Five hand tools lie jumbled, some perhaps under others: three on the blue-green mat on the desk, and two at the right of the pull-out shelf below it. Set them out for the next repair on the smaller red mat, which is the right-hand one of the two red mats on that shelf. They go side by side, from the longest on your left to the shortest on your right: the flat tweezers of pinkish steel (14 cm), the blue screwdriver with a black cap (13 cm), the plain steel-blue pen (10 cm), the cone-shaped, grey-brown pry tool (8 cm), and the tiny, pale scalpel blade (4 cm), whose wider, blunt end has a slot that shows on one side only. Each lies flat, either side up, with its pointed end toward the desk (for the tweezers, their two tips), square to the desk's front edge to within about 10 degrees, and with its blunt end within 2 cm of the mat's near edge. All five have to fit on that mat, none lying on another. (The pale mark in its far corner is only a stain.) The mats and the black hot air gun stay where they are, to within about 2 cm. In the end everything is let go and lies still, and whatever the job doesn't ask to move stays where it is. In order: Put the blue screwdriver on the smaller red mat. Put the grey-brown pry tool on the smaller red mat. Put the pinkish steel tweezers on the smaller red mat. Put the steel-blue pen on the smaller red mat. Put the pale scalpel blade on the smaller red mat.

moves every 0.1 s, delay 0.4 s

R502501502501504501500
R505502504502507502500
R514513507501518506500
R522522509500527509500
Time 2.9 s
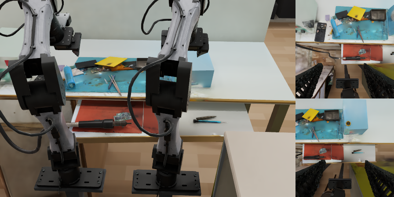C539 R527623455502590544600500494094 L430624459502589545600499497094

R533538508498537512460
R539547509497543513460
R545556509495547514460
R547558510495548513469
R548558509496549512479
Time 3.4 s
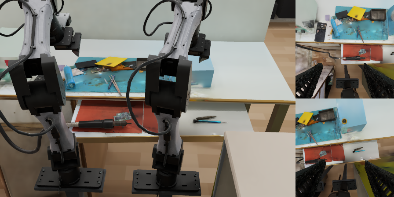C539 R530629456503591542597507477084 L430624459502589545600499497094

R547558508496549510494
R548558507497549509500
R548559507496549508500
R546560504495546507500
R542560502494543506500
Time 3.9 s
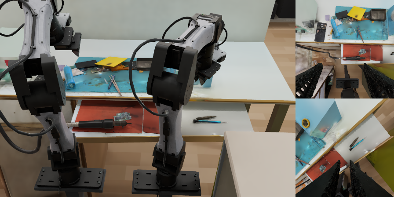C539 R546653457505596527566517427024 L430624459502589545600499497094

R533553498493533505500
R525545495493525504500
R515529494494515502500
R509517495495509501500
R505508495496505500500
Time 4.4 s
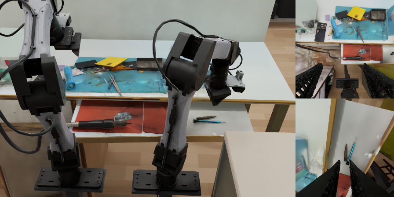C539 R561676459505599515520514403024 L430624459502589545600499497094

R503505494496504500500
R503504494497503499500
R503503494496503499500
R503503493496502500500
R502504493496502500500
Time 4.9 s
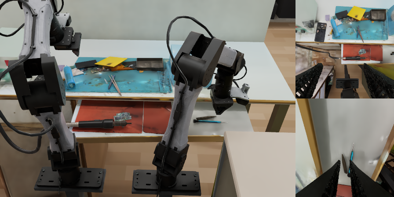C539 R566688459503599510500510400024 L430624459502589545600499497094

R501503494497502500500
R501502495
R500501496
R499501497
R498501497
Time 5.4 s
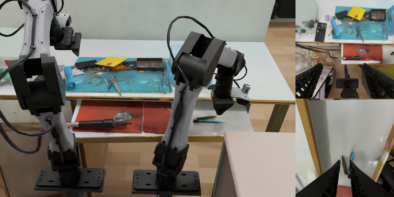C539 R567688459504600509498509400024 L430624459502589545600499497094

R498500498
R498500498
R498500499
hold
hold
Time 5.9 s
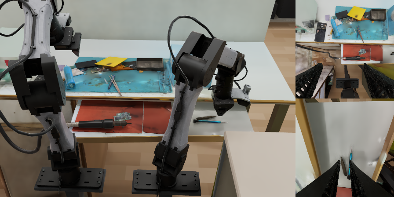C539 R568689458504600508497508400024 L430624459502589545600499497094

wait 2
R500502499500498500500
R501505498
R500508496499498501500
R498511493498498501500
R498510494498498501500
R498507496
R501504499
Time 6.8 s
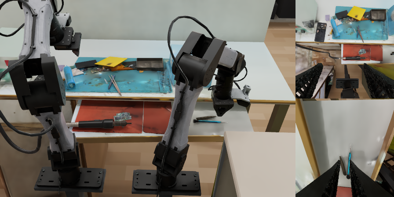C539 R567689457504600507497507400024 L430624459502589545600499497094

R501503499
R501503499
R501503499
R501502500
R501501501
R502500502
R501500502
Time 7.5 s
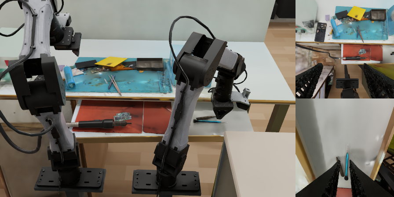C539 R566691455502600505496505400024 L430624459502589545600499497094

hold
hold
hold
hold
R499502499499500501500
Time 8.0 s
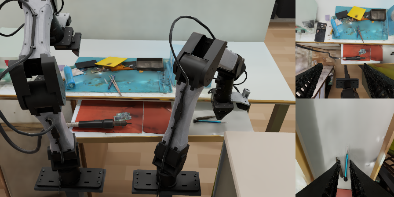C539 R567691455502600505498505400024 L430624459502589545600499497094

R498504499
R497508499498499502500
R496511498497499503500
R496512498497499503500
R496511498497499503500
R496510498497499503500
R496511498497499503500
R496511498497500503500
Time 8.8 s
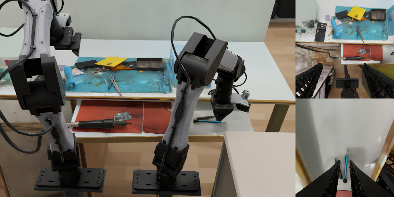C539 R567693455501600504498504400024 L430624459502589545600499497094

R496511498497500503500
R495512497497500503500
R494515496496500504500
R495515496496500504500
R495515496496500504500
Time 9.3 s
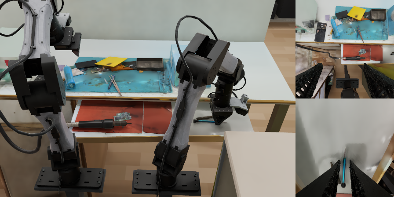C539 R566697454498600500499500400024 L430624459502589545600499497094

R494515496496500504500
R494515496496500504500
R495515496496500504500
R495515496496500504500
R495515496496500504500
R494515496496500504500
R494515496496500504475
R495515496496500504475
R494515495496500504492
R493515494496500504495
R493515494496500504495
R493515494496500504495
R494510496497500503495
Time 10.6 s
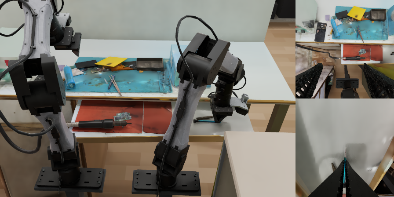C539 R566697455498600500499500400005 L430624459502589545600499497094

R496505497498500502495
R495486499503498498495
R495468499508496494495
R481457502510484492495
R471447507513472489495
R449454517511455490495
R430468519507444492495
R418482518504435493495
R414487516503432494495
R415485516505431494495
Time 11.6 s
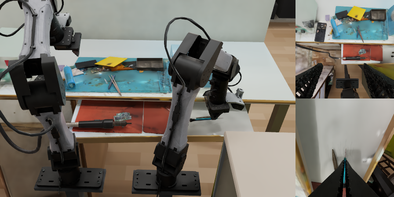C539 R559690453503600506516506401005 L430624459502589545600499497094

R416482519507432494495
R426489517505442496495
R436496515503452498495
R460500513502470499495
R476502513501482499495
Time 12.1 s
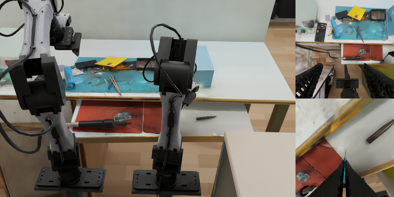C539 R524688458501600508585503448005 L430624459502589545600499497094

R488496514503492500495
R493489515505496501495
R494486515506497501495
R495486514506498501495
R495487513506498501495
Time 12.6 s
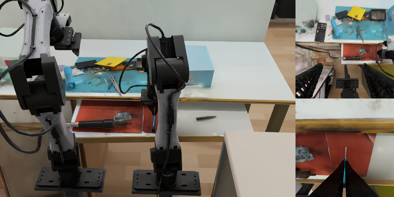C539 R505692459500600503600500496005 L430624459502589545600499497094

R495487512506499501495
R495489510505499501495
R496491507504499501495
R498493504
R499494502
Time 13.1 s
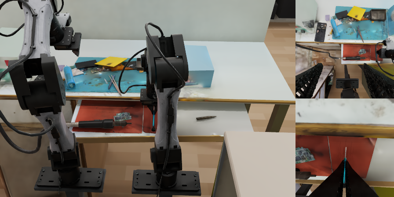C539 R504691460500600504600500498005 L430624459502589545600499497094

R499495502
R499495501
R499496501
R499498500
hold
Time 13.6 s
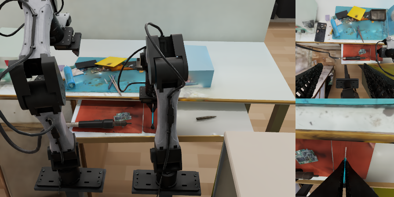C539 R503690462499600506600501499005 L430624459502589545600499497094

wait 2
R500503499498500500495
R500506499
R500510500496499500495
R500515500494499500495
R500517501494499500495
R500519501493500499495
R500519501493500499495
R500518502494501500495
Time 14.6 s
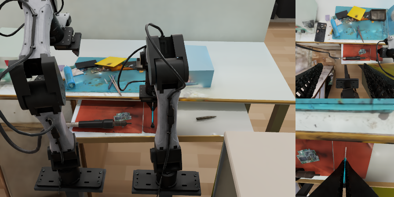C539 R503689463499600508600501499005 L430624459502589545600499497094

R501517500494501500495
R501516498494501500495
R501514498495501500495
R501513497495501500495
R501512496495501500495
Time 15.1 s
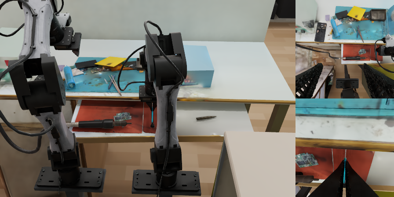C539 R503691465499600505600501500005 L430624459502589545600499497094

R501512496495501500495
R501512496495501500495
R501510496496501500495
R501506497
R501502498
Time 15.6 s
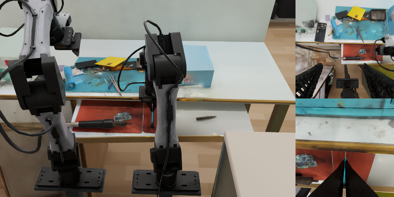C539 R503692465500600504600500500005 L430624459502589545600499497094

R501501499
R501501499
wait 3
R500503498499500500495
R500505497498500499495
R500507496497500499495
R501508496497500499495
R501507496497500500495
R501506497
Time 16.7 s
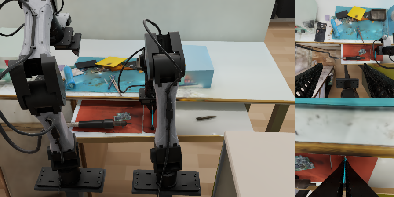C539 R503695464500600500600500500005 L430624459502589545600499497094

R501506497497500500514
R501506497497500499508
R500506497498500500505
R498506497
R499506497
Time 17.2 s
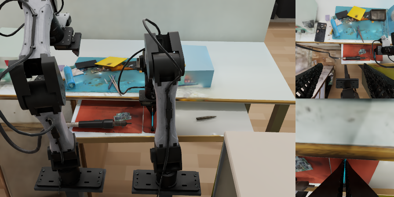C539 R503697464500600498600500500005 L430624459502589545600499497094

R499506497
R499506497
R498500499500500500500
R498495501502500500500
R501480501508505501500
R505465502513510502500
R523462500513526503500
R540463500513541503500
R565476495507558504527
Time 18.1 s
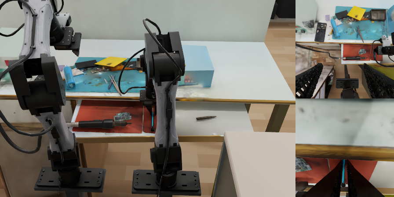C539 R504697464501600498600499499013 L430624459502589545600499497094

R578488490503568504527
R583491488502572505514
R583491488502572505500
R573491492503561504500
R563493496503550503500
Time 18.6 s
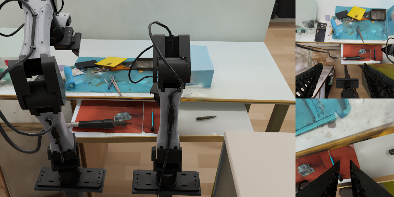C539 R518688465501600509590503457032 L430624459502589545600499497094

R540498497501532502500
R523502498499519502500
R508500499499510502500
R504497499499506501500
R502493500500504500500
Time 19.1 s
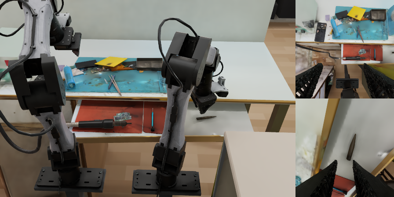C539 R551688461504600509530507405039 L430624459502589545600499497094

R502492499
R501493498
R501493498
R501494498
R501494499
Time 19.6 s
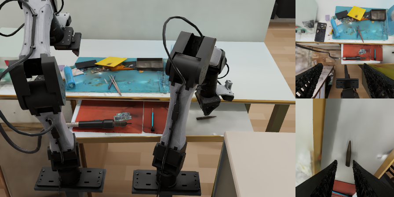C539 R554690462503600507520506402039 L430624459502589545600499497094

R501496499
R501496500
R501496501
R500497501
R500497501
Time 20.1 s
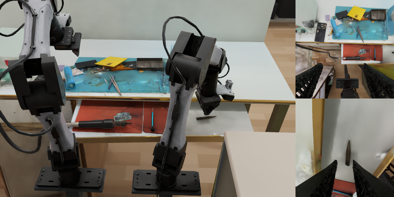C539 R554689461503600506518506402039 L430624459502589545600499497094

R500497501
R500497501
R500497501
R500497501
R500498501
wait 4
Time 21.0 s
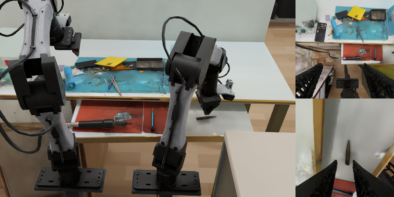C539 R554688461503600507518506402039 L430624459502589545600499497094

R500504499499500501500
R499508498498500501500
R498514496496500503500
R498520495494500504500
R497525493493500504500
R496530492491500505500
R496529491491500505500
R496528491492500505500
R496526492493500504500
R496525492493500504500
R497523492493500504500
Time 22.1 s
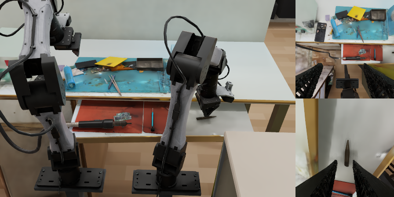C539 R554691461501600504518503402039 L430624459502589545600499497094

R497520493494500503500
R498517494495500503500
R498515495496500503500
R498515495496500503500
R498515495496500502500
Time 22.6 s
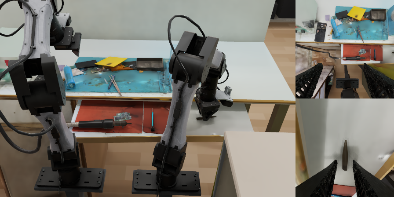C539 R553695459499600499518500402039 L430624459502589545600499497094

R498513495497500502500
R499509496
R499509496
R499509496
R499509497
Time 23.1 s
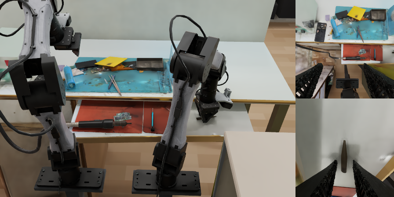C539 R553697459498600497518498402039 L430624459502589545600499497094

R498509497
R498509497
R498509497498499501460
R498509497498499501460
R498508493496499501483
R498506493496499501488
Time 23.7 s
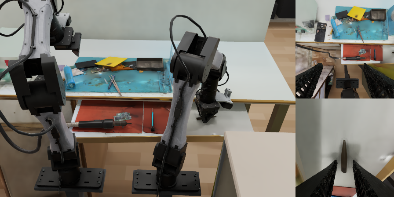C539 R553697459497600498517498402039 L430624459502589545600499497094

R497506493496499501488
R498506493496499501488
R498503494497499500490
R499499495499499500490
R499484497503497497490
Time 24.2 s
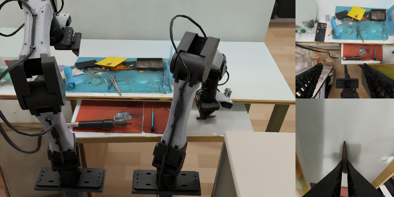C539 R553697460497600499517500402012 L430624459502589545600499497094

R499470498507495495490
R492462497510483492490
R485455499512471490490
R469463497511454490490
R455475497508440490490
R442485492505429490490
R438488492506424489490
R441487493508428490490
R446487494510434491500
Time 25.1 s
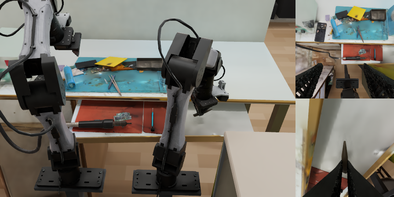C539 R546689457501600507544506410012 L430624459502589545600499497094

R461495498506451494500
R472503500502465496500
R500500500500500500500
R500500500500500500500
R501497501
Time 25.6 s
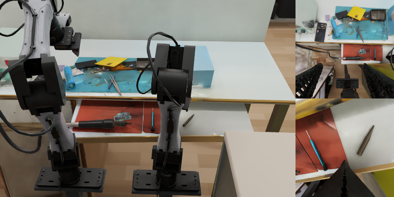C539 R523689449500600508595503469000 L430624459502589545600499497094

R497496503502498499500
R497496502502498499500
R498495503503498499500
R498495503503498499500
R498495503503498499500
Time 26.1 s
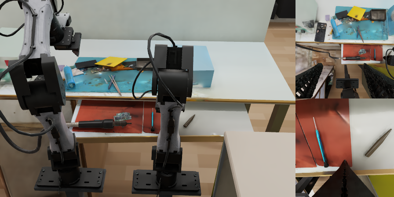C539 R518690448499600506599502488000 L430624459502589545600499497094

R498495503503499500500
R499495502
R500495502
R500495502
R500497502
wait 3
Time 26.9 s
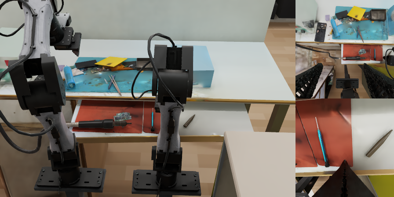C539 R517690448499600507599502489000 L430624459502589545600499497094

R503496500501503500500
R506493501503507500500
R518491507504517500500
R529492512503527500500
R543495518501534501540
R551495525501537500540
R547498524500531500524
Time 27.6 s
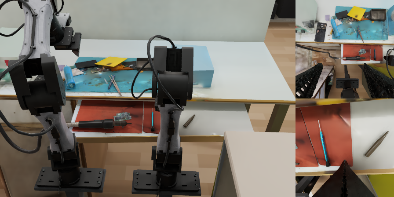C539 R518688449499600510599502487000 L430624459502589545600499497094

R539501518499524500500
R526503512498515500500
R517505508498509499500
R511505505498506499500
R509504504498504499500
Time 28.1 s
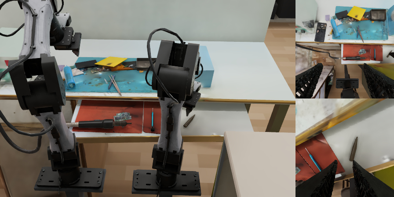C539 R533686455502599512587504452038 L430624459502589545600499497094

R509503504498504499500
R509503504498504499500
R509502504499504499500
R509501504499504499500
R507501503499503499500
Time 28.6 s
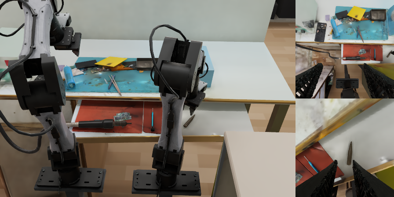C539 R536687457502599511583504445038 L430624459502589545600499497094

R504501502
R502501500
hold
hold
hold
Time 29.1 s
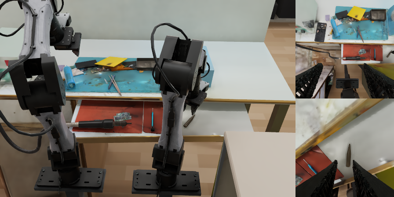C539 R538687458503599511582504443038 L430624459502589545600499497094

hold
R501502499499499500500
R502504498
R503508496497499501500
R503512495495498501500
R501516494494498502500
R499517494493497502500
R499515495494497502500
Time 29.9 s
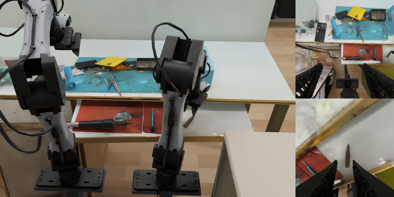C539 R539688458503600509581503442038 L430624459502589545600499497094

R499514495495497502500
R498511496496497502500
R498509497497497502500
R498509497497497502500
R498509497497497502500
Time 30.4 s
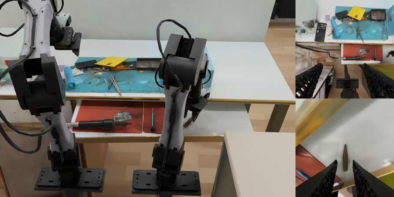C539 R539695455500600500580500441038 L430624459502589545600499497094

R498507497497497502500
R498507496498497501500
R497507496498497501500
R497507496498497501500
R497507495498497501500
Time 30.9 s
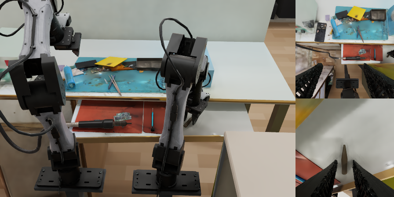C539 R539697454499600497580499441038 L430624459502589545600499497094

R497507495498497501500
R497507495498497501500
R497507496498497501500
R497507495498498501461
R497507495498498501461
R498507494497498501484
R498507493497498501488
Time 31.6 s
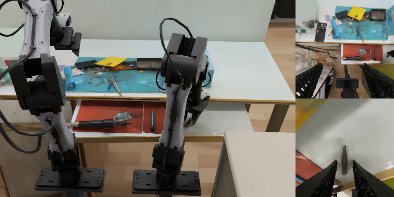C539 R539697455499600497581499441038 L430624459502589545600499497094

R498507493497498501488
R498507493497498501488
R498503494498498500490
R499499496500498500490
R497484498505495498490
R496470499511492495490
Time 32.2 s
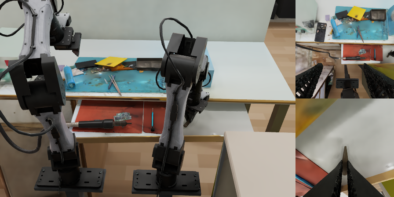C539 R539697455499600498581500442012 L430624459502589545600499497094

R482463498514481494490
R469460500516471493490
R451473499512460494490
R441486495507455495490
R449501493501462497490
R460508494498471499490
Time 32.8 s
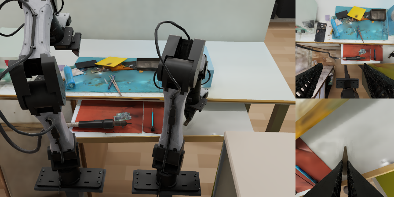C539 R538693454501600503584501446012 L430624459502589545600499497094

R479509498498483499490
R489510499497491500490
R495508498497495500490
R496503499499496500490
R496498500501497500490
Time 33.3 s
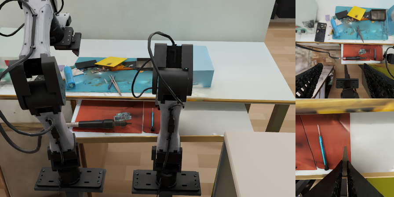C539 R518689452502600510600499491012 L430624459502589545600499497094

R496497501502497500490
R496497501502497500490
R496497501502497500490
R497497500
R498497500
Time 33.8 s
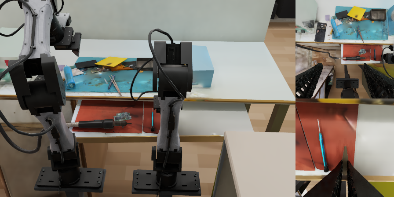C539 R517692451501600505600499497012 L430624459502589545600499497094

R499497499
R499497499
R499497500
R500498501
hold
hold
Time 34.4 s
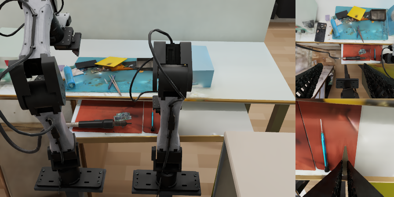C539 R516692451501600506600499499012 L430624459502589545600499497094

hold
R499503499498501501490
R499506498497501501490
R499511495495501501490
R498516493492501502490
R498520491491502502490
R498521490490502502490
R498518492491502502490
R498515493493502502490
R498512494494502501514
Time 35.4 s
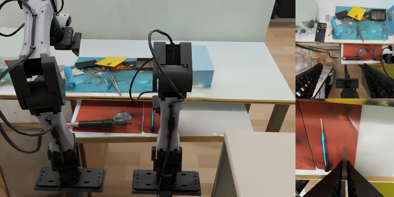C539 R516692451501600506600499500012 L430624459502589545600499497094

R499509496495502501508
R499508495495502501506
R498508495496501502500
R498507496496502501500
R498508496496502501500
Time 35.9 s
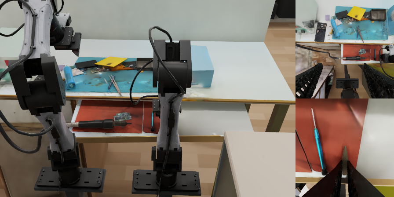C539 R516696450501600500600499500017 L430624459502589545600499497094

R499507496496502501500
R499504498498501501500
R499500499499501501500
R497485500505501501500
R495469501511500501500
R485452507514496501500
R475441512514492501500
R460451524504487501510
R452460535497486500510
R447477542491486499506
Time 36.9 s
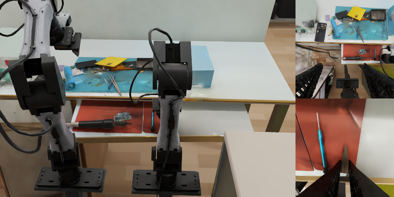C539 R515692451501600506600499501020 L430624459502589545600499497094

R446492539486488498500
R447498536486490497500
R448497537489491497500
R449496538493492498500
R451496539496494499500
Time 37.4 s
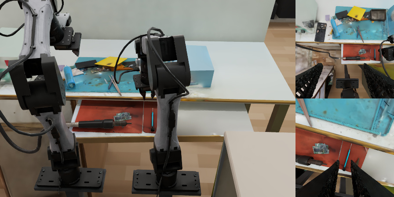C539 R496676467498599513597499523029 L430624459502589545600499497094

R461498531498496499500
R470499524499498500500
R485502509
R495505503497501499500
R501506497496502498500
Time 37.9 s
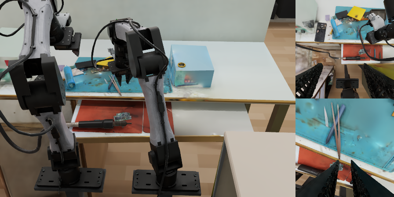C539 R472675488497600508593500538029 L430624459502589545600499497094

R501505497497502498500
R500503498497502499500
R500502499
R500502499
R501503498
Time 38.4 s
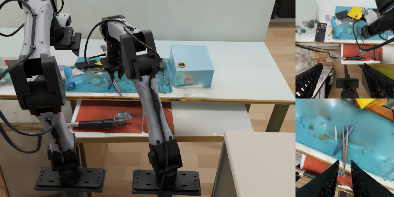C539 R466675493496600509592500540029 L430624459502589545600499497094

R501504498
R501502498
hold
hold
hold
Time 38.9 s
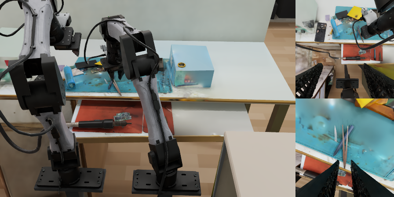C539 R466676493497600508592500539029 L430624459502589545600499497094

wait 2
R500503499500499499500
R501506498499498499500
R502511497497497498500
R503516495496497498500
R503519495495497497500
R503520495495497497500
R503520495495497498500
R503518495495497498500
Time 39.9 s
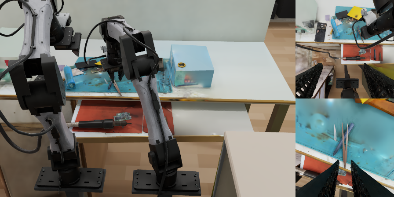C539 R466677493498600506592500539029 L430624459502589545600499497094

R503516495496497498500
R503515495496497498500
R503514495496497498500
R503515495496497498500
R503515495496497498500
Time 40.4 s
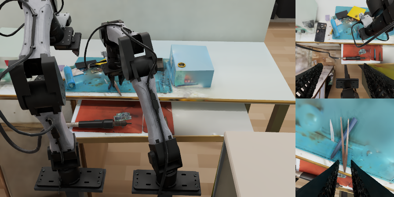C539 R467682492499600502592500539029 L430624459502589545600499497094

R503514495496497498500
R503515494496497498500
R504518494495497498500
R504518494495497498500
R504518494495497498500
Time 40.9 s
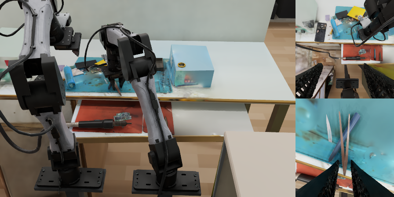C539 R467685492501600499592500539029 L430624459502589545600499497094

R504517494495497498500
R504517494495497498500
R504517494495497498500
R504518494495497498500
R504518494495497498500
R504518494495497498500
R503518494495497498478
R504517494495497498478
R504518494495497498489
R504517494495497498500
R504517494495498498500
R504517494495498498500
R504513495496498498504
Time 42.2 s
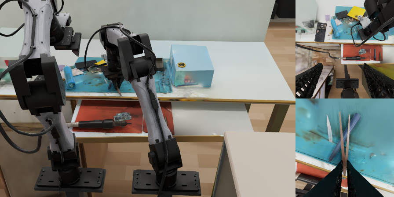C539 R467685492500600499592500539011 L430624459502589545600499497094

R503509495497498499500
R503493496501498500500
R502477498505499502500
R505465495509501504500
R508453493512503505500
R518453482513508506500
R525457476514512507500
R537468460513516507500
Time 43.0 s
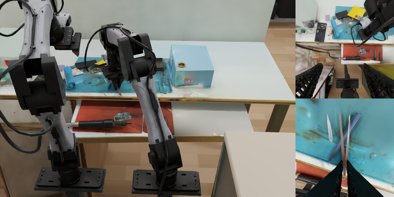C539 R467685492500600499592500539011 L430624459502589545600499497094

R544476455514520507500
R547483451515522508500
R545487452517522509500
R540502457513520507500
R535516461508518505500
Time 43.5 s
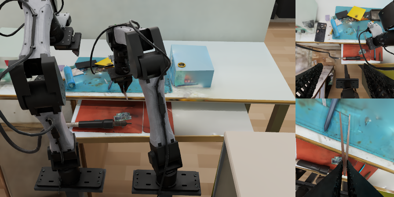C539 R475678477500600502594500533011 L430624459502589545600499497094

R522526477501513502500
R512530488496509500500
R503519502498506501500
R501515505499504501500
R501506504501503502500
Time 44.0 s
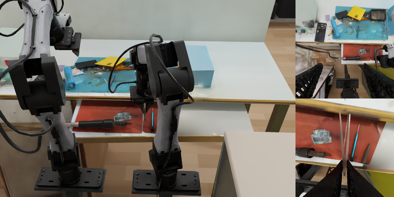C539 R497682449499600504600501507011 L430624459502589545600499497094

R501501504503503502500
R500499504504503502500
R500498504504502502500
R500498503503502502500
R500498502503502502500
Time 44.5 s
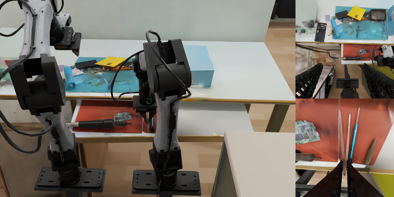C539 R498690447501600497600499503011 L430624459502589545600499497094

R500498502503502502500
R499498501503502502500
R499496502503501502500
R499495502
R499496502
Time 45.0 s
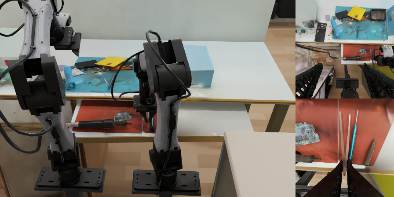C539 R499690447501600498600499502011 L430624459502589545600499497094

R499498501
hold
hold
hold
R500503499498501499500
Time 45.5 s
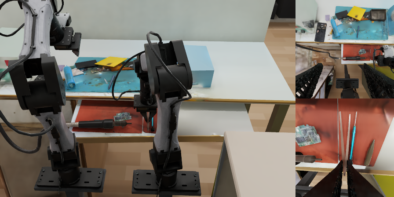C539 R499689448499600501600501500011 L430624459502589545600499497094

R500505499497502499500
R500509501495503499500
R499513502493504499500
R498514508493503499500
R496511515495502499500
R495507520
R495507519498500499500
R496507514
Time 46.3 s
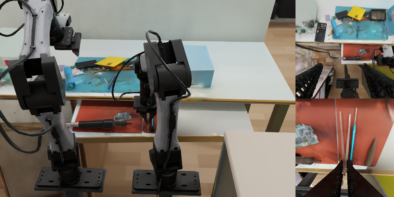C539 R499691447499600498600501498011 L430624459502589545600499497094

R497507510497500499500
R498506507
R498504506
R499504504
R499503504
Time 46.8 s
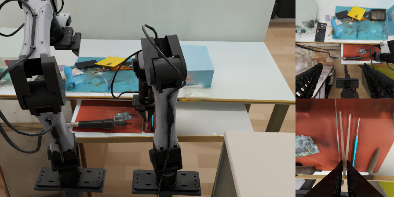C539 R497694452500600495600500496011 L430624459502589545600499497094

R499504503
R499504503
R499503502
hold
hold
R501500498
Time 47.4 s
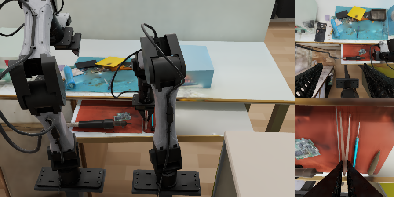C539 R497694454500600494600500496011 L430624459502589545600499497094

R501500497
R501501497
R501501497
R501500497
R501500498
R501500498
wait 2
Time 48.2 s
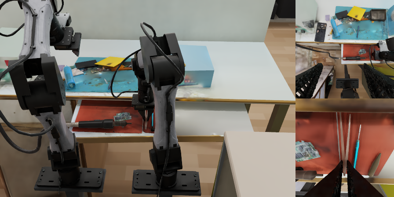C539 R497695455500600494600500496011 L430624459502589545600499497094

hold
R500502499 L501501503
R500504498498500500500 L501503505
R501507497 L507514515496500499500
R501508497496500500500 L512524525493501499500
R500507497 L522541539488502499460
R500506497 L528552547486503499460
R500505497498499500514 L531558551485501501462
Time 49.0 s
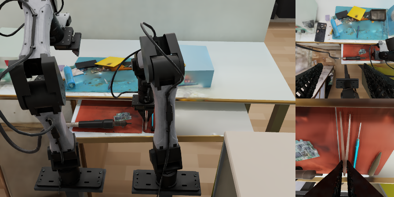C539 R497695454500600492600499496011 L430624459502589545600499497094

R500505498498499500507 L531560553486500502481
R498505498 L532558554489499503491
R497505498 L532552557494498504500
R498501500501499501500 L531548554497498505500
R498497501502499501500 L530548551497498505500
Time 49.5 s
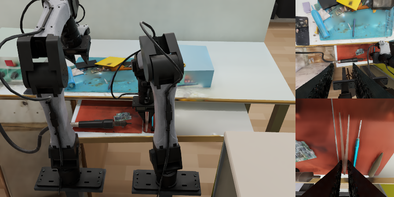C539 R498696453502599490600498495018 L442643473508597524599495490041

R501480501509498503500 L523543540497498505500
R504462501515496504500 L518538531498498504500
R521441498523496505500 L509523518499498504500
R537428498528497504500 L504512512500498503500
R560431492525501500540 L501504508501498503500
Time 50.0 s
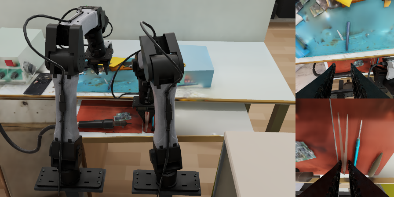C539 R498696453501599489600498495019 L456667492505599509599496487036

R571440487521504496540 L500502506501498502500
R577461484510504495540 L500503504500498503500
R577474484502504495536 L500503504500498503500
R576483488497502496525 L500504504
R576488492496500498508 L500504503
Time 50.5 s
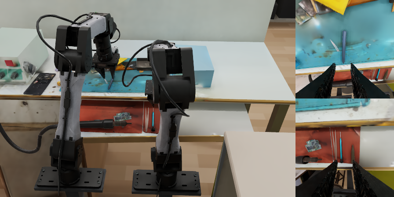C539 R508676454498599516600504492037 L459675497504600507599497487036

R577492493495497499500 L500505501
R577493492495496500500 L500503500
R575491494498494500500
R575491494500494499500
R561491496501494499500
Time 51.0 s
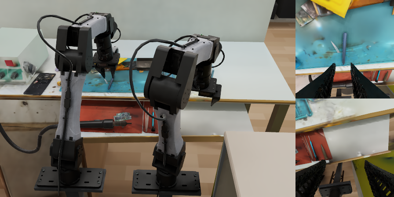C539 R546667447505599516596499473092 L459675498502600508599499489036

R549491498502495498500
R527494500502495499500
R513496501502496500500
R503497502502496500500
R502495502502497500500
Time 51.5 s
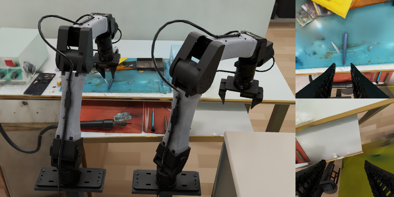C539 R579667443505599511595499469092 L459676498501600508599500489036

R503493502503497499500
R503493502503498499500
R503494502503498499500
R503494502503498499500
R503494502502499499500
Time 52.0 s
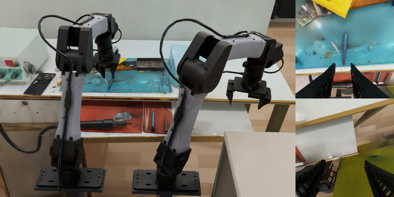C539 R583668443504599510596499472092 L459676498501600508599500489036

R502495502
R501497501
R499499500
hold
hold
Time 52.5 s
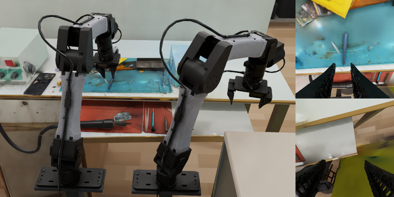C539 R583667444504599511596499473092 L459676498501600508599500489036

L501504499499501500500
L501508499498502500500
L501514498496503500500
L501517497495504500500
L501518497495503500500
L502516498496503500500
L502513498496503500500
L501512498497503499500
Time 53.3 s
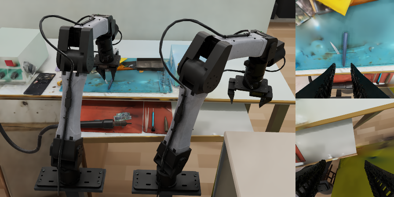C539 R584666444504599512596499473092 L459677498501600506599500489036

L501511498497503499500
L501510497497502499500
L501512497496502500500
L500513496496502500500
L500513496496502500500
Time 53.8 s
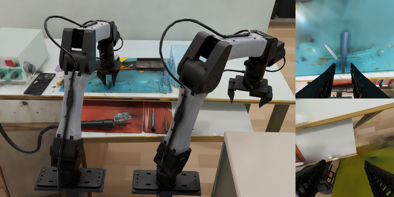C539 R584666444504599512596499473092 L459684497499600500599501488036

L500513494496502500500
L500513494496502500500
L500513494496502500500
L500513494496502500500
L500513494496502500500
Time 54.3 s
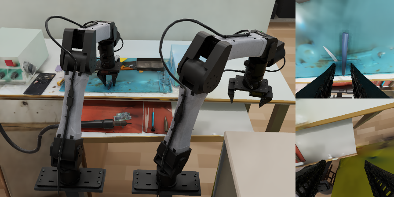C539 R584666444504599512596499473092 L459685498499600500599501488036

L500513494496502500500
L500512494496502500500
L500512494496501500464
L500513494496501500464
L498513494496501500487
L498512494495501500493
L498512494496501500493
L498512494496501500493
L498508494497501500493
L498504495
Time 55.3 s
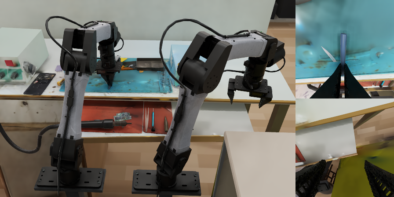C539 R584666444504599512596499473092 L460685498500600500599500487008

L498488496502503499493
L498472497506505498493
L499461497509516499493
L499450497512526499493
L501450498513543500493
L503458497512556502493
L504470495510566504493
L505480494508572506493
L505485494506571506493
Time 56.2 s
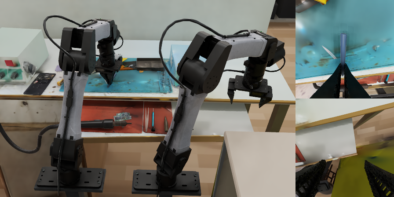C539 R584666444504599512596499473092 L460681498501600503596500471008

L505486495506569506493
L504494495503556504493
L503503494500544503493
L502503495500528502493
L500506496499517501493
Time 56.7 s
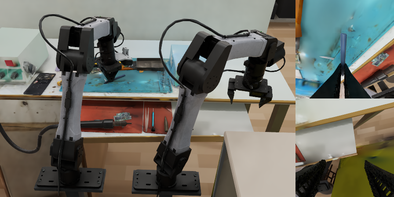C539 R584666444504599512596499473092 L462679496502600506549504413008

L500508495498509501493
L500509495497505501493
L499510494496503501493
L499510493496502501493
L499508493497502501493
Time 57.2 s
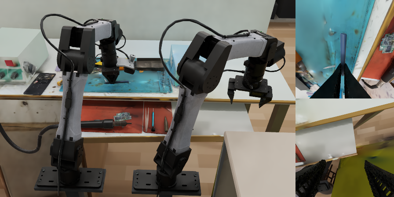C539 R584666444504599512596499473092 L463681495502600506507505400008

L499505494497501501493
L499504494498501501514
L499504494498501501514
L499504494497501501511
L499504489495501501500
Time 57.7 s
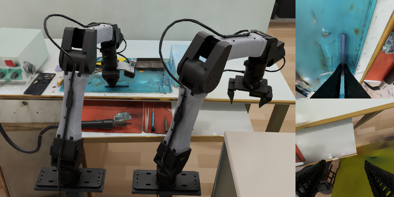C539 R584666444504599512596499473092 L463685495501600502505502400008

L499504489495501501500
L499504489495501501500
L499499489497501500500
L499494490
L499481491501498499500
L499467491505495498500
L500464491505479497500
L500462491505464496500
L501466492504446494515
L502473492502433493515
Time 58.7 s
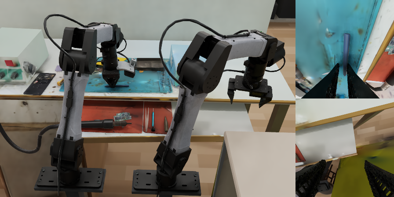C539 R584666444504599512596499473092 L463685496500600504505504400020

L502477492501424492507
L502477492500420492500
L503477492500417491500
L503477493500416491500
L503477493500415491500
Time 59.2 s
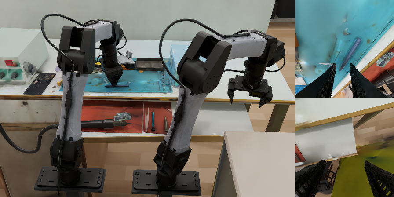C539 R584666444504599512596499473092 L463681497501600508544506411034

L503477494500415491500
L504477494500415491500
L504477495500415491500
L504477495500415491500
L504477496500415491500
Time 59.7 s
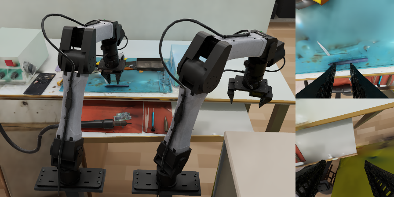C539 R584666444504599512596499473092 L464681496501600507600499495034

L504478496500420491500
L504478495500425492500
L504480495500442493500
L504480495500457495500
L502482495500473496500
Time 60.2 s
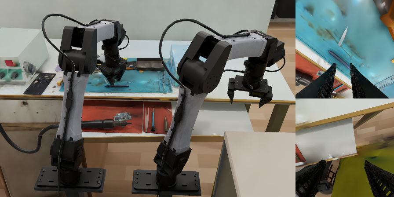C539 R584666444504599512596499473092 L465681496501600507558493581034

L501485494499484497500
L500487493499490498500
L500487493499494499500
L500487493499496499500
L500487493499497499500
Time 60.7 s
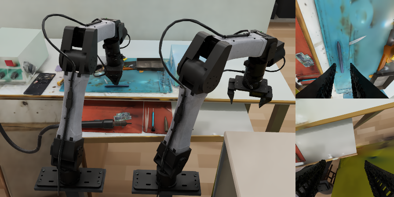C539 R584666444504599512596499473092 L466680496501600509505491600034

L500487493499497499500
L500487493
L500487494
L501488496
L501489497
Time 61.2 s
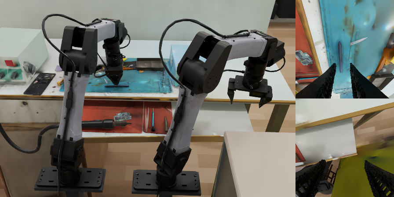C539 R584666444504599512596499473092 L466680496501600508498492600034

L501490498
L501491500
L501492501
L501496501
hold
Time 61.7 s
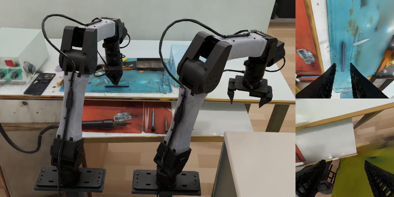C539 R584666444504599512596499473092 L466679494501600506496494600034

hold
hold
L499504501
L498508502498500500500
L497513502497499500500
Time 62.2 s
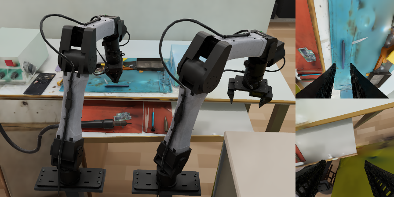C539 R584666444504599512596499473092 L466676494501600508496492600034

L496519503496499501500
L496525502494499502500
L496530501493499502500
L495534499492499502500
L494534497491499503500
L495533497491499502500
L495534497491499502500
L495533496492499503500
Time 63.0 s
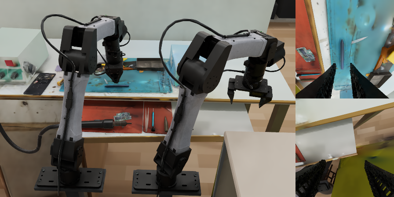C539 R584666444504599512596499473092 L466677495502600507496493600034

L495531496492499503500
L495527497493499502500
L494526497493499502500
L494523497494499502500
L495521498495499502500
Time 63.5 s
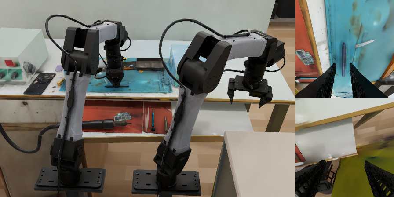C539 R584666444504599512596499473092 L466683494500600502496498600034

L495520498495499502500
L495521498495499502500
L496518498495499501500
L497516497496500501500
L497516497496500501500
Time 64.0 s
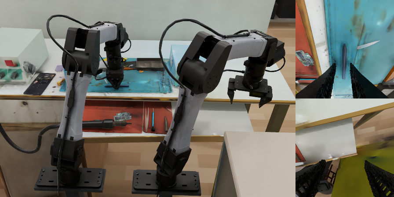C539 R584666444504599512596499473092 L466685494500600500496500600034

L497516497497500501500
L497516497497500501500
L497516497497500501465
L497516497497500501465
L497516495496500501488
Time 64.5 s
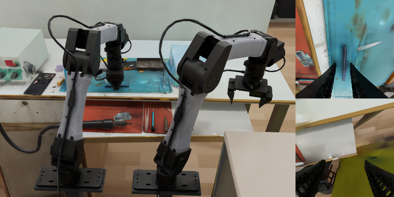C539 R584666444504599512596499473092 L466685494500600499496501600034

L497516495496500501492
L497516495496500501492
L497515495496500501492
L497511496497500501492
L497507497498500501492
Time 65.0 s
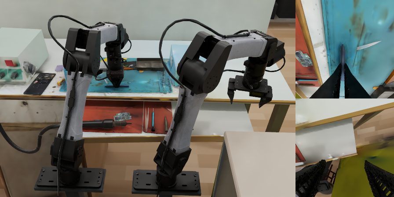C539 R584666444504599512596499473092 L466685494500600500496500600008

L498491498502501500492
L499475499507502498492
L506462495511512498492
L513450493515522497492
L531451485517540497492
L548459476518554498492
L564474462516566500492
L569482458516572501492
L569487458516574500492
L568489459517574499492
L563501461513567500492
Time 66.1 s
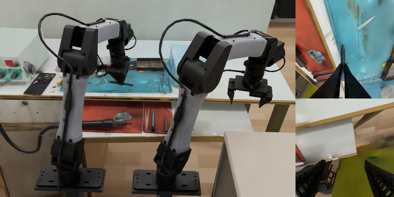C539 R584666444504599512596499473092 L472677488502600507523493597008

L558512462509561500492
L543521474505545501492
L530529483501531503492
L517526494500518502492
L510517500501510501492
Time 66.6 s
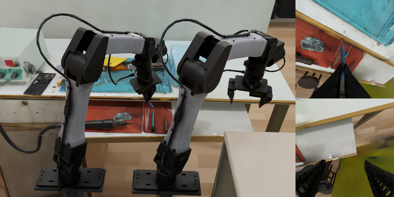C539 R584666444504599512596499473092 L500680463507599508593491535008

L508502504503506498492
L508496505504505497492
L508496504504505497492
L508496505504504497492
L508496505504504497492
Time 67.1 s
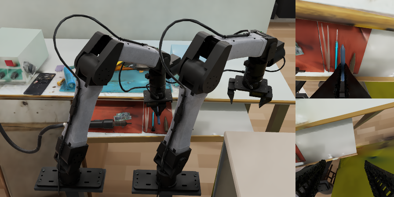C539 R584666444504599512596499473092 L509690456503600503600497505008

L508496505504504497492
L508496504504503497492
L506496503503502497492
L503496502502501498492
L500497502
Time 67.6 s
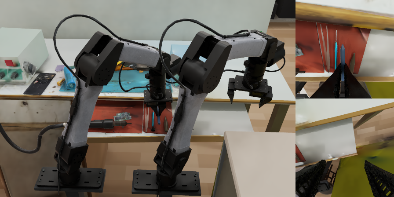C539 R584666444504599512596499473092 L509690456503600503600496503008

L499497500
L499497500
L498497500
L498497499
L498497500
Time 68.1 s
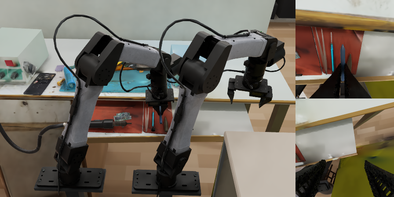C539 R584666444504599512596499473092 L511690457506600505600494501008

L499497500
L500496501
L500496501
L500497501
hold
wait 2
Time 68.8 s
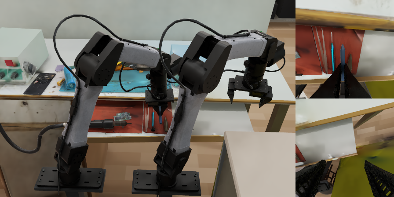C539 R584666444504599512596499473092 L511690457506600505600494501008

hold
L499503497500501501492
L498505495499502502492
L497509492498503503492
L497511490498504504492
L498515491497504504492
L499518494497503504492
L500517497497502504492
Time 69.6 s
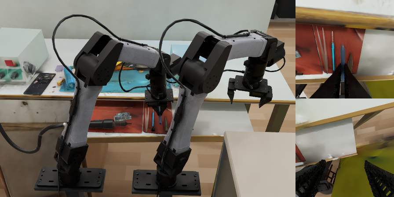C539 R584666444504599512596499473092 L510690457506600505600494500008

L500519497497502504492
L499519497497502505492
L500518497497502504492
L500516497497502504492
L500515497497502504492
L500514497497502504492
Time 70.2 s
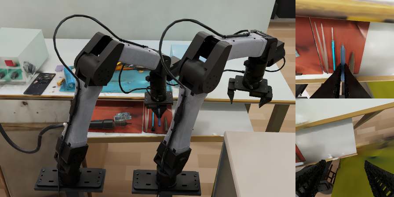C539 R584666444504599512596499473092 L510692455504600503600496499008

L500514497497502504492
L501511498498502503492
L502504500
L502498502
L502497503
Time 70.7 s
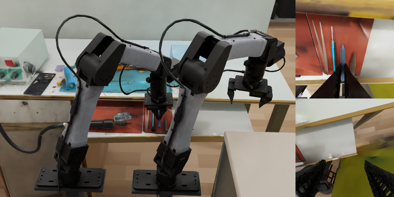C539 R584666444504599512596499473092 L509693455503600502600497499008

L500498502
hold
L498500500
hold
hold
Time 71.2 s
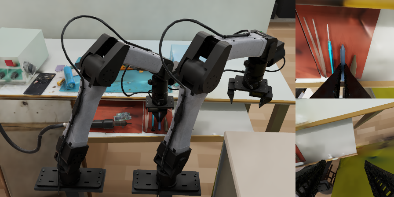C539 R584666444504599512596499473092 L510696454501600501600499497008

L498500499
L498500499
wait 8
L499502500
L499504499499500501492
L498507499
L498509498498499502492
L498509498
L498508498
L498506499499500501514
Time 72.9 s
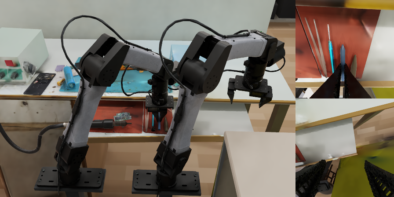C539 R584666444504599512596499473092 L510696454500600500600500497008

L498506499499500501508
L499506499499500501505
L503506499
L503506499
L503506499
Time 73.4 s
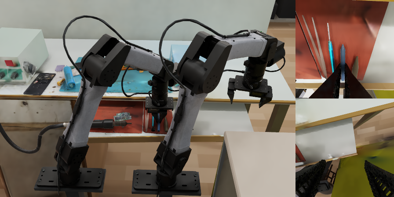C539 R584666444504599512596499473092 L509697454499600500600501497010

L502506499
L503502500499499498500
L504497501500499497500
L502479502503500494500
L500460503506500491500
L487443512509497489500
L474428520510495488500
L453440535506490493516
L438460543501487498516
L434478549497486502509
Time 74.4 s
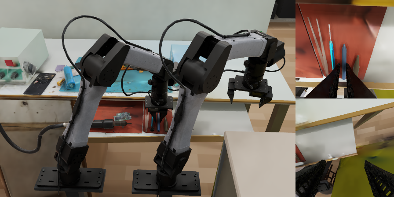C539 R584666444504599512596499473092 L509694455499600502600501497016

L436485550495487503500
L439491551494489503500
L438495549494489502500
L438494547496490501500
L440492548498491500500
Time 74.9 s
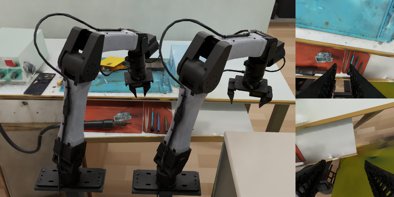C539 R584666444504599512596499473092 L492678471505599510599494513031

L452491541500493499500
L462492534501495499500
L478495516
L489497506
L497497498
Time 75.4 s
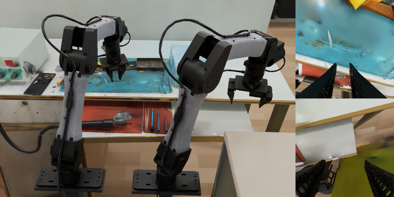C539 R584666444504599512596499473092 L464677498500600508594497535031

L499495497
L500494498
L500493499
L500493499
L500493499
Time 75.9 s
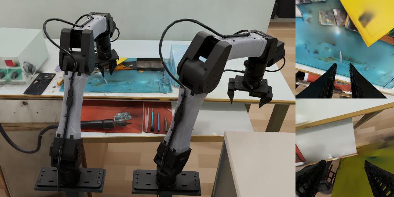C539 R584666444504599512596499473092 L456678506499600508592498538031

L500494499
L500495500
L500496500
L500496500
L500497500
L499497500
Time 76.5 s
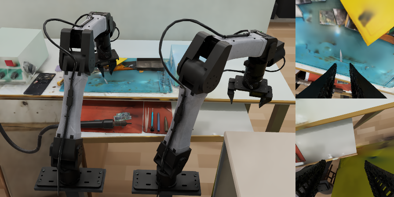C539 R584666444504599512596499473092 L456678505499600508593498537031

L499497500
L499497500
L499497500
L500497500
L500497500
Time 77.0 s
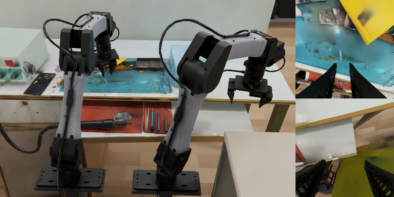C539 R584666444504599512596499473092 L456677505500600508593497537031

L500497500
L500498500
L500498500
L500498500
L500498500
L500498500
L500498500
L500498500
L499502500500499500500
L498506500499499500500
L497512499497498500500
L496518499496498500500
L497522498495499501500
L499527497493499501500
L500530497493499501500
L500532496492499501500
L500535496491499501500
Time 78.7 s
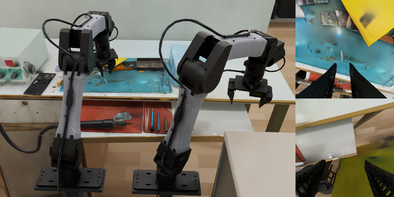C539 R584666444504599512596499473092 L455677505500600508592497538031

L500537495491499501500
L500536495491499501500
L500534495491499501500
L500535495491499501500
L500536494491499501500
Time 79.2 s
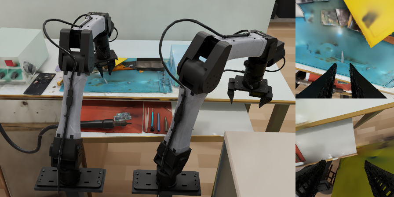C539 R584666444504599512596499473092 L454679505500600506592498538031

L500532495492499501500
L500528495493499501500
L500527495493499501500
L500527495493499501500
L500527496493499501500
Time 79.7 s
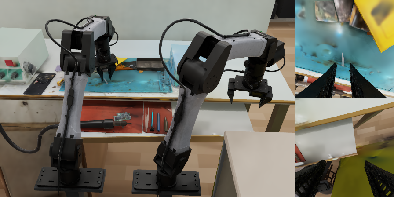C539 R584666444504599512596499473092 L454683505499600503592500538031

L500527496493499501500
L500523496494500501500
L500516497496500501500
L500515497496500501500
L500515497497500501468
L500515497497500501468
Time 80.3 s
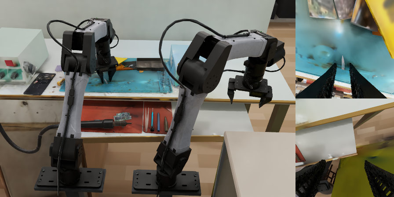C539 R584666444504599512596499473092 L454685504499600500592501538031

L499516497496500501489
L498514497496500502500
L498514497496500502500
L498514497497500502500
L499510498
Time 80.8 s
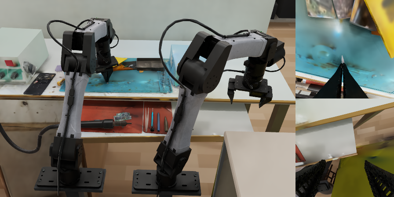C539 R584666444504599512596499473092 L455685504500600500592500538004

L499506498499500501497
L499489499503499500497
L500473500506499500497
L505462497510499499497
L510450495513498499497
L527452484513499498497
L541461479512501498497
L559476465509505498497
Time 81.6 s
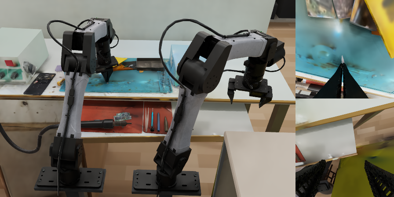C539 R584666444504599512596499473092 L455685504500600500592500538004

L567485459508506497497
L568487456509507496497
L567484458511507494497
L568482459512507493497
L568482459512507492497
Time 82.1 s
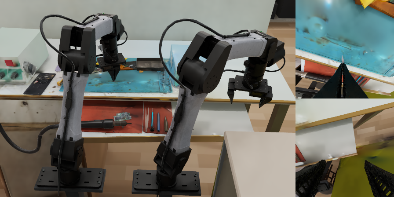C539 R584666444504599512596499473092 L467676492501600504594498534004

L569490457510508491497
L568498455508508492497
L566513455505509494497
L565524455503509496497
L554532463501507499497
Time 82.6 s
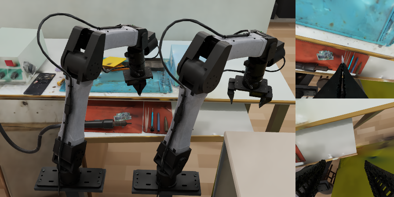C539 R584666444504599512596499473092 L491676472503600505598496520004

L543540469498506502497
L526532482499502502497
L517517493500500500497
L513502501503499497497
L511497503503499496497
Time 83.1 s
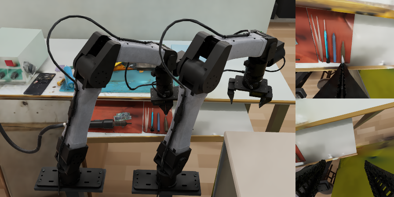C539 R584666444504599512596499473092 L516683450507600505600493501004

L511497503503499496497
L511497502503499496497
L510497502503499497497
L510497502503499497497
L509497502503500497497
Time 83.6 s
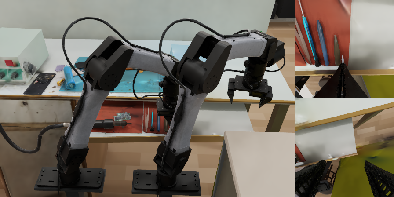C539 R584666444504599512596499473092 L520692445502600501600498499004

L507497502502500498497
L505498502
L502498502
L502498502
L501498501
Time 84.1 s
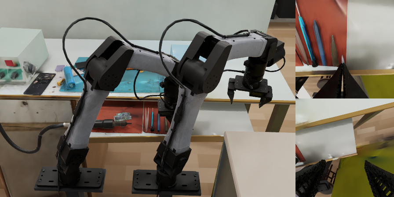C539 R584666444504599512596499473092 L522692445504600502600496499004

L501498501
hold
hold
hold
hold
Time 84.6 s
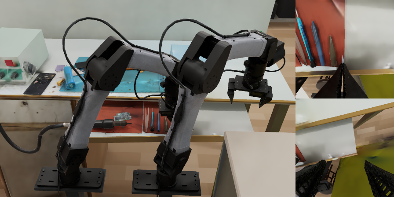C539 R584666444504599512596499473092 L522692445505600503600495499004

hold
L498503499
L498507499499500502497
L496512498498499503497
L495517497498499505497
L495519496497499505497
L495518496497499505497
L495514497498500504497
L496511498499500503497
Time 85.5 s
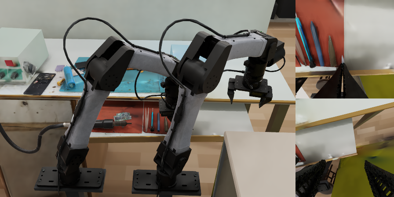C539 R584666444504599512596499473092 L523692445505600503600495499004

L496507499499500502514
L497506499499500502508
L497506499499500502505
L497506499
L497506499
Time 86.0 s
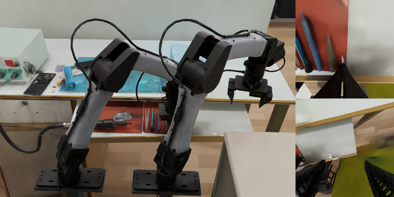C539 R584666444504599512596499473092 L522697444500600500600500500005

L497506499
L497506499
L498503500500500501500
L499500500
L497485501503499498500
L495470502506499497500
L487451500511498498500
L479432498515497498500
L473425491518497500500
L468429485517497503500
L471451483513498506540
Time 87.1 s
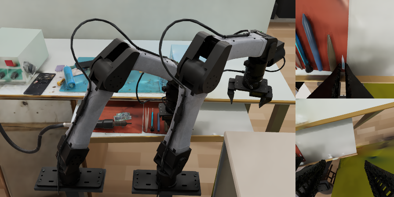C539 R584666444504599512596499473092 L522696445501600501600499500012

L474468484509499507540
L478485490505499507540
L481491495503499505540
L483491498503499504532
L485491498502499503512
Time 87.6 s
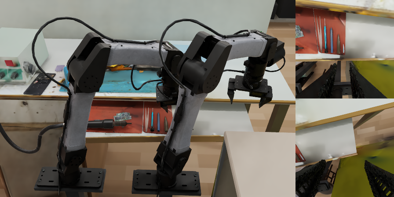C539 R584666444504599512596499473092 L520672442506598521600494500041

L485491498502499502500
L486491498
L487491498
L487491498
L488492498
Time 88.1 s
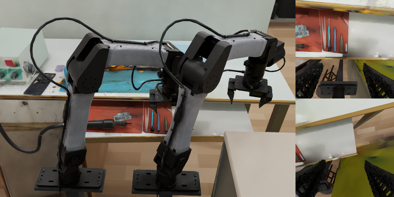C539 R584666444504599512596499473092 L518671440502597523600498500093

L490494498
L494498499
L497501499
L499502500
hold
hold
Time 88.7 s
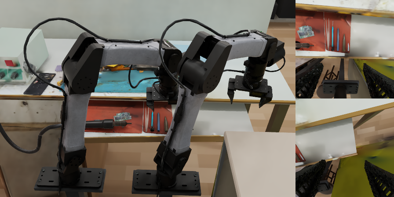C539 R584666444504599512596499473092 L515668440502597525600498500093

hold
hold
hold
hold
hold
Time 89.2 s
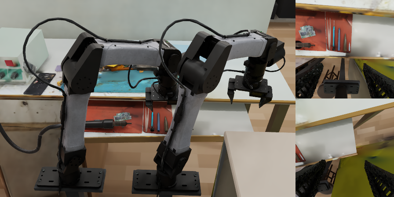C539 R584666444504599512596499473092 L514668440501597525600499501093

hold
hold
hold
hold
hold
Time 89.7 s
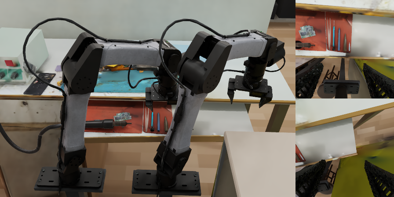C539 R584666444504599512596499473092 L514668440501597525600499501093

hold
hold
hold
hold
hold
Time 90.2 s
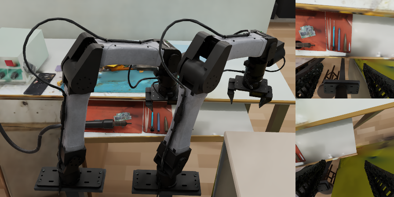C539 R584666444504599512596499473092 L514668440501597525600499501093

done
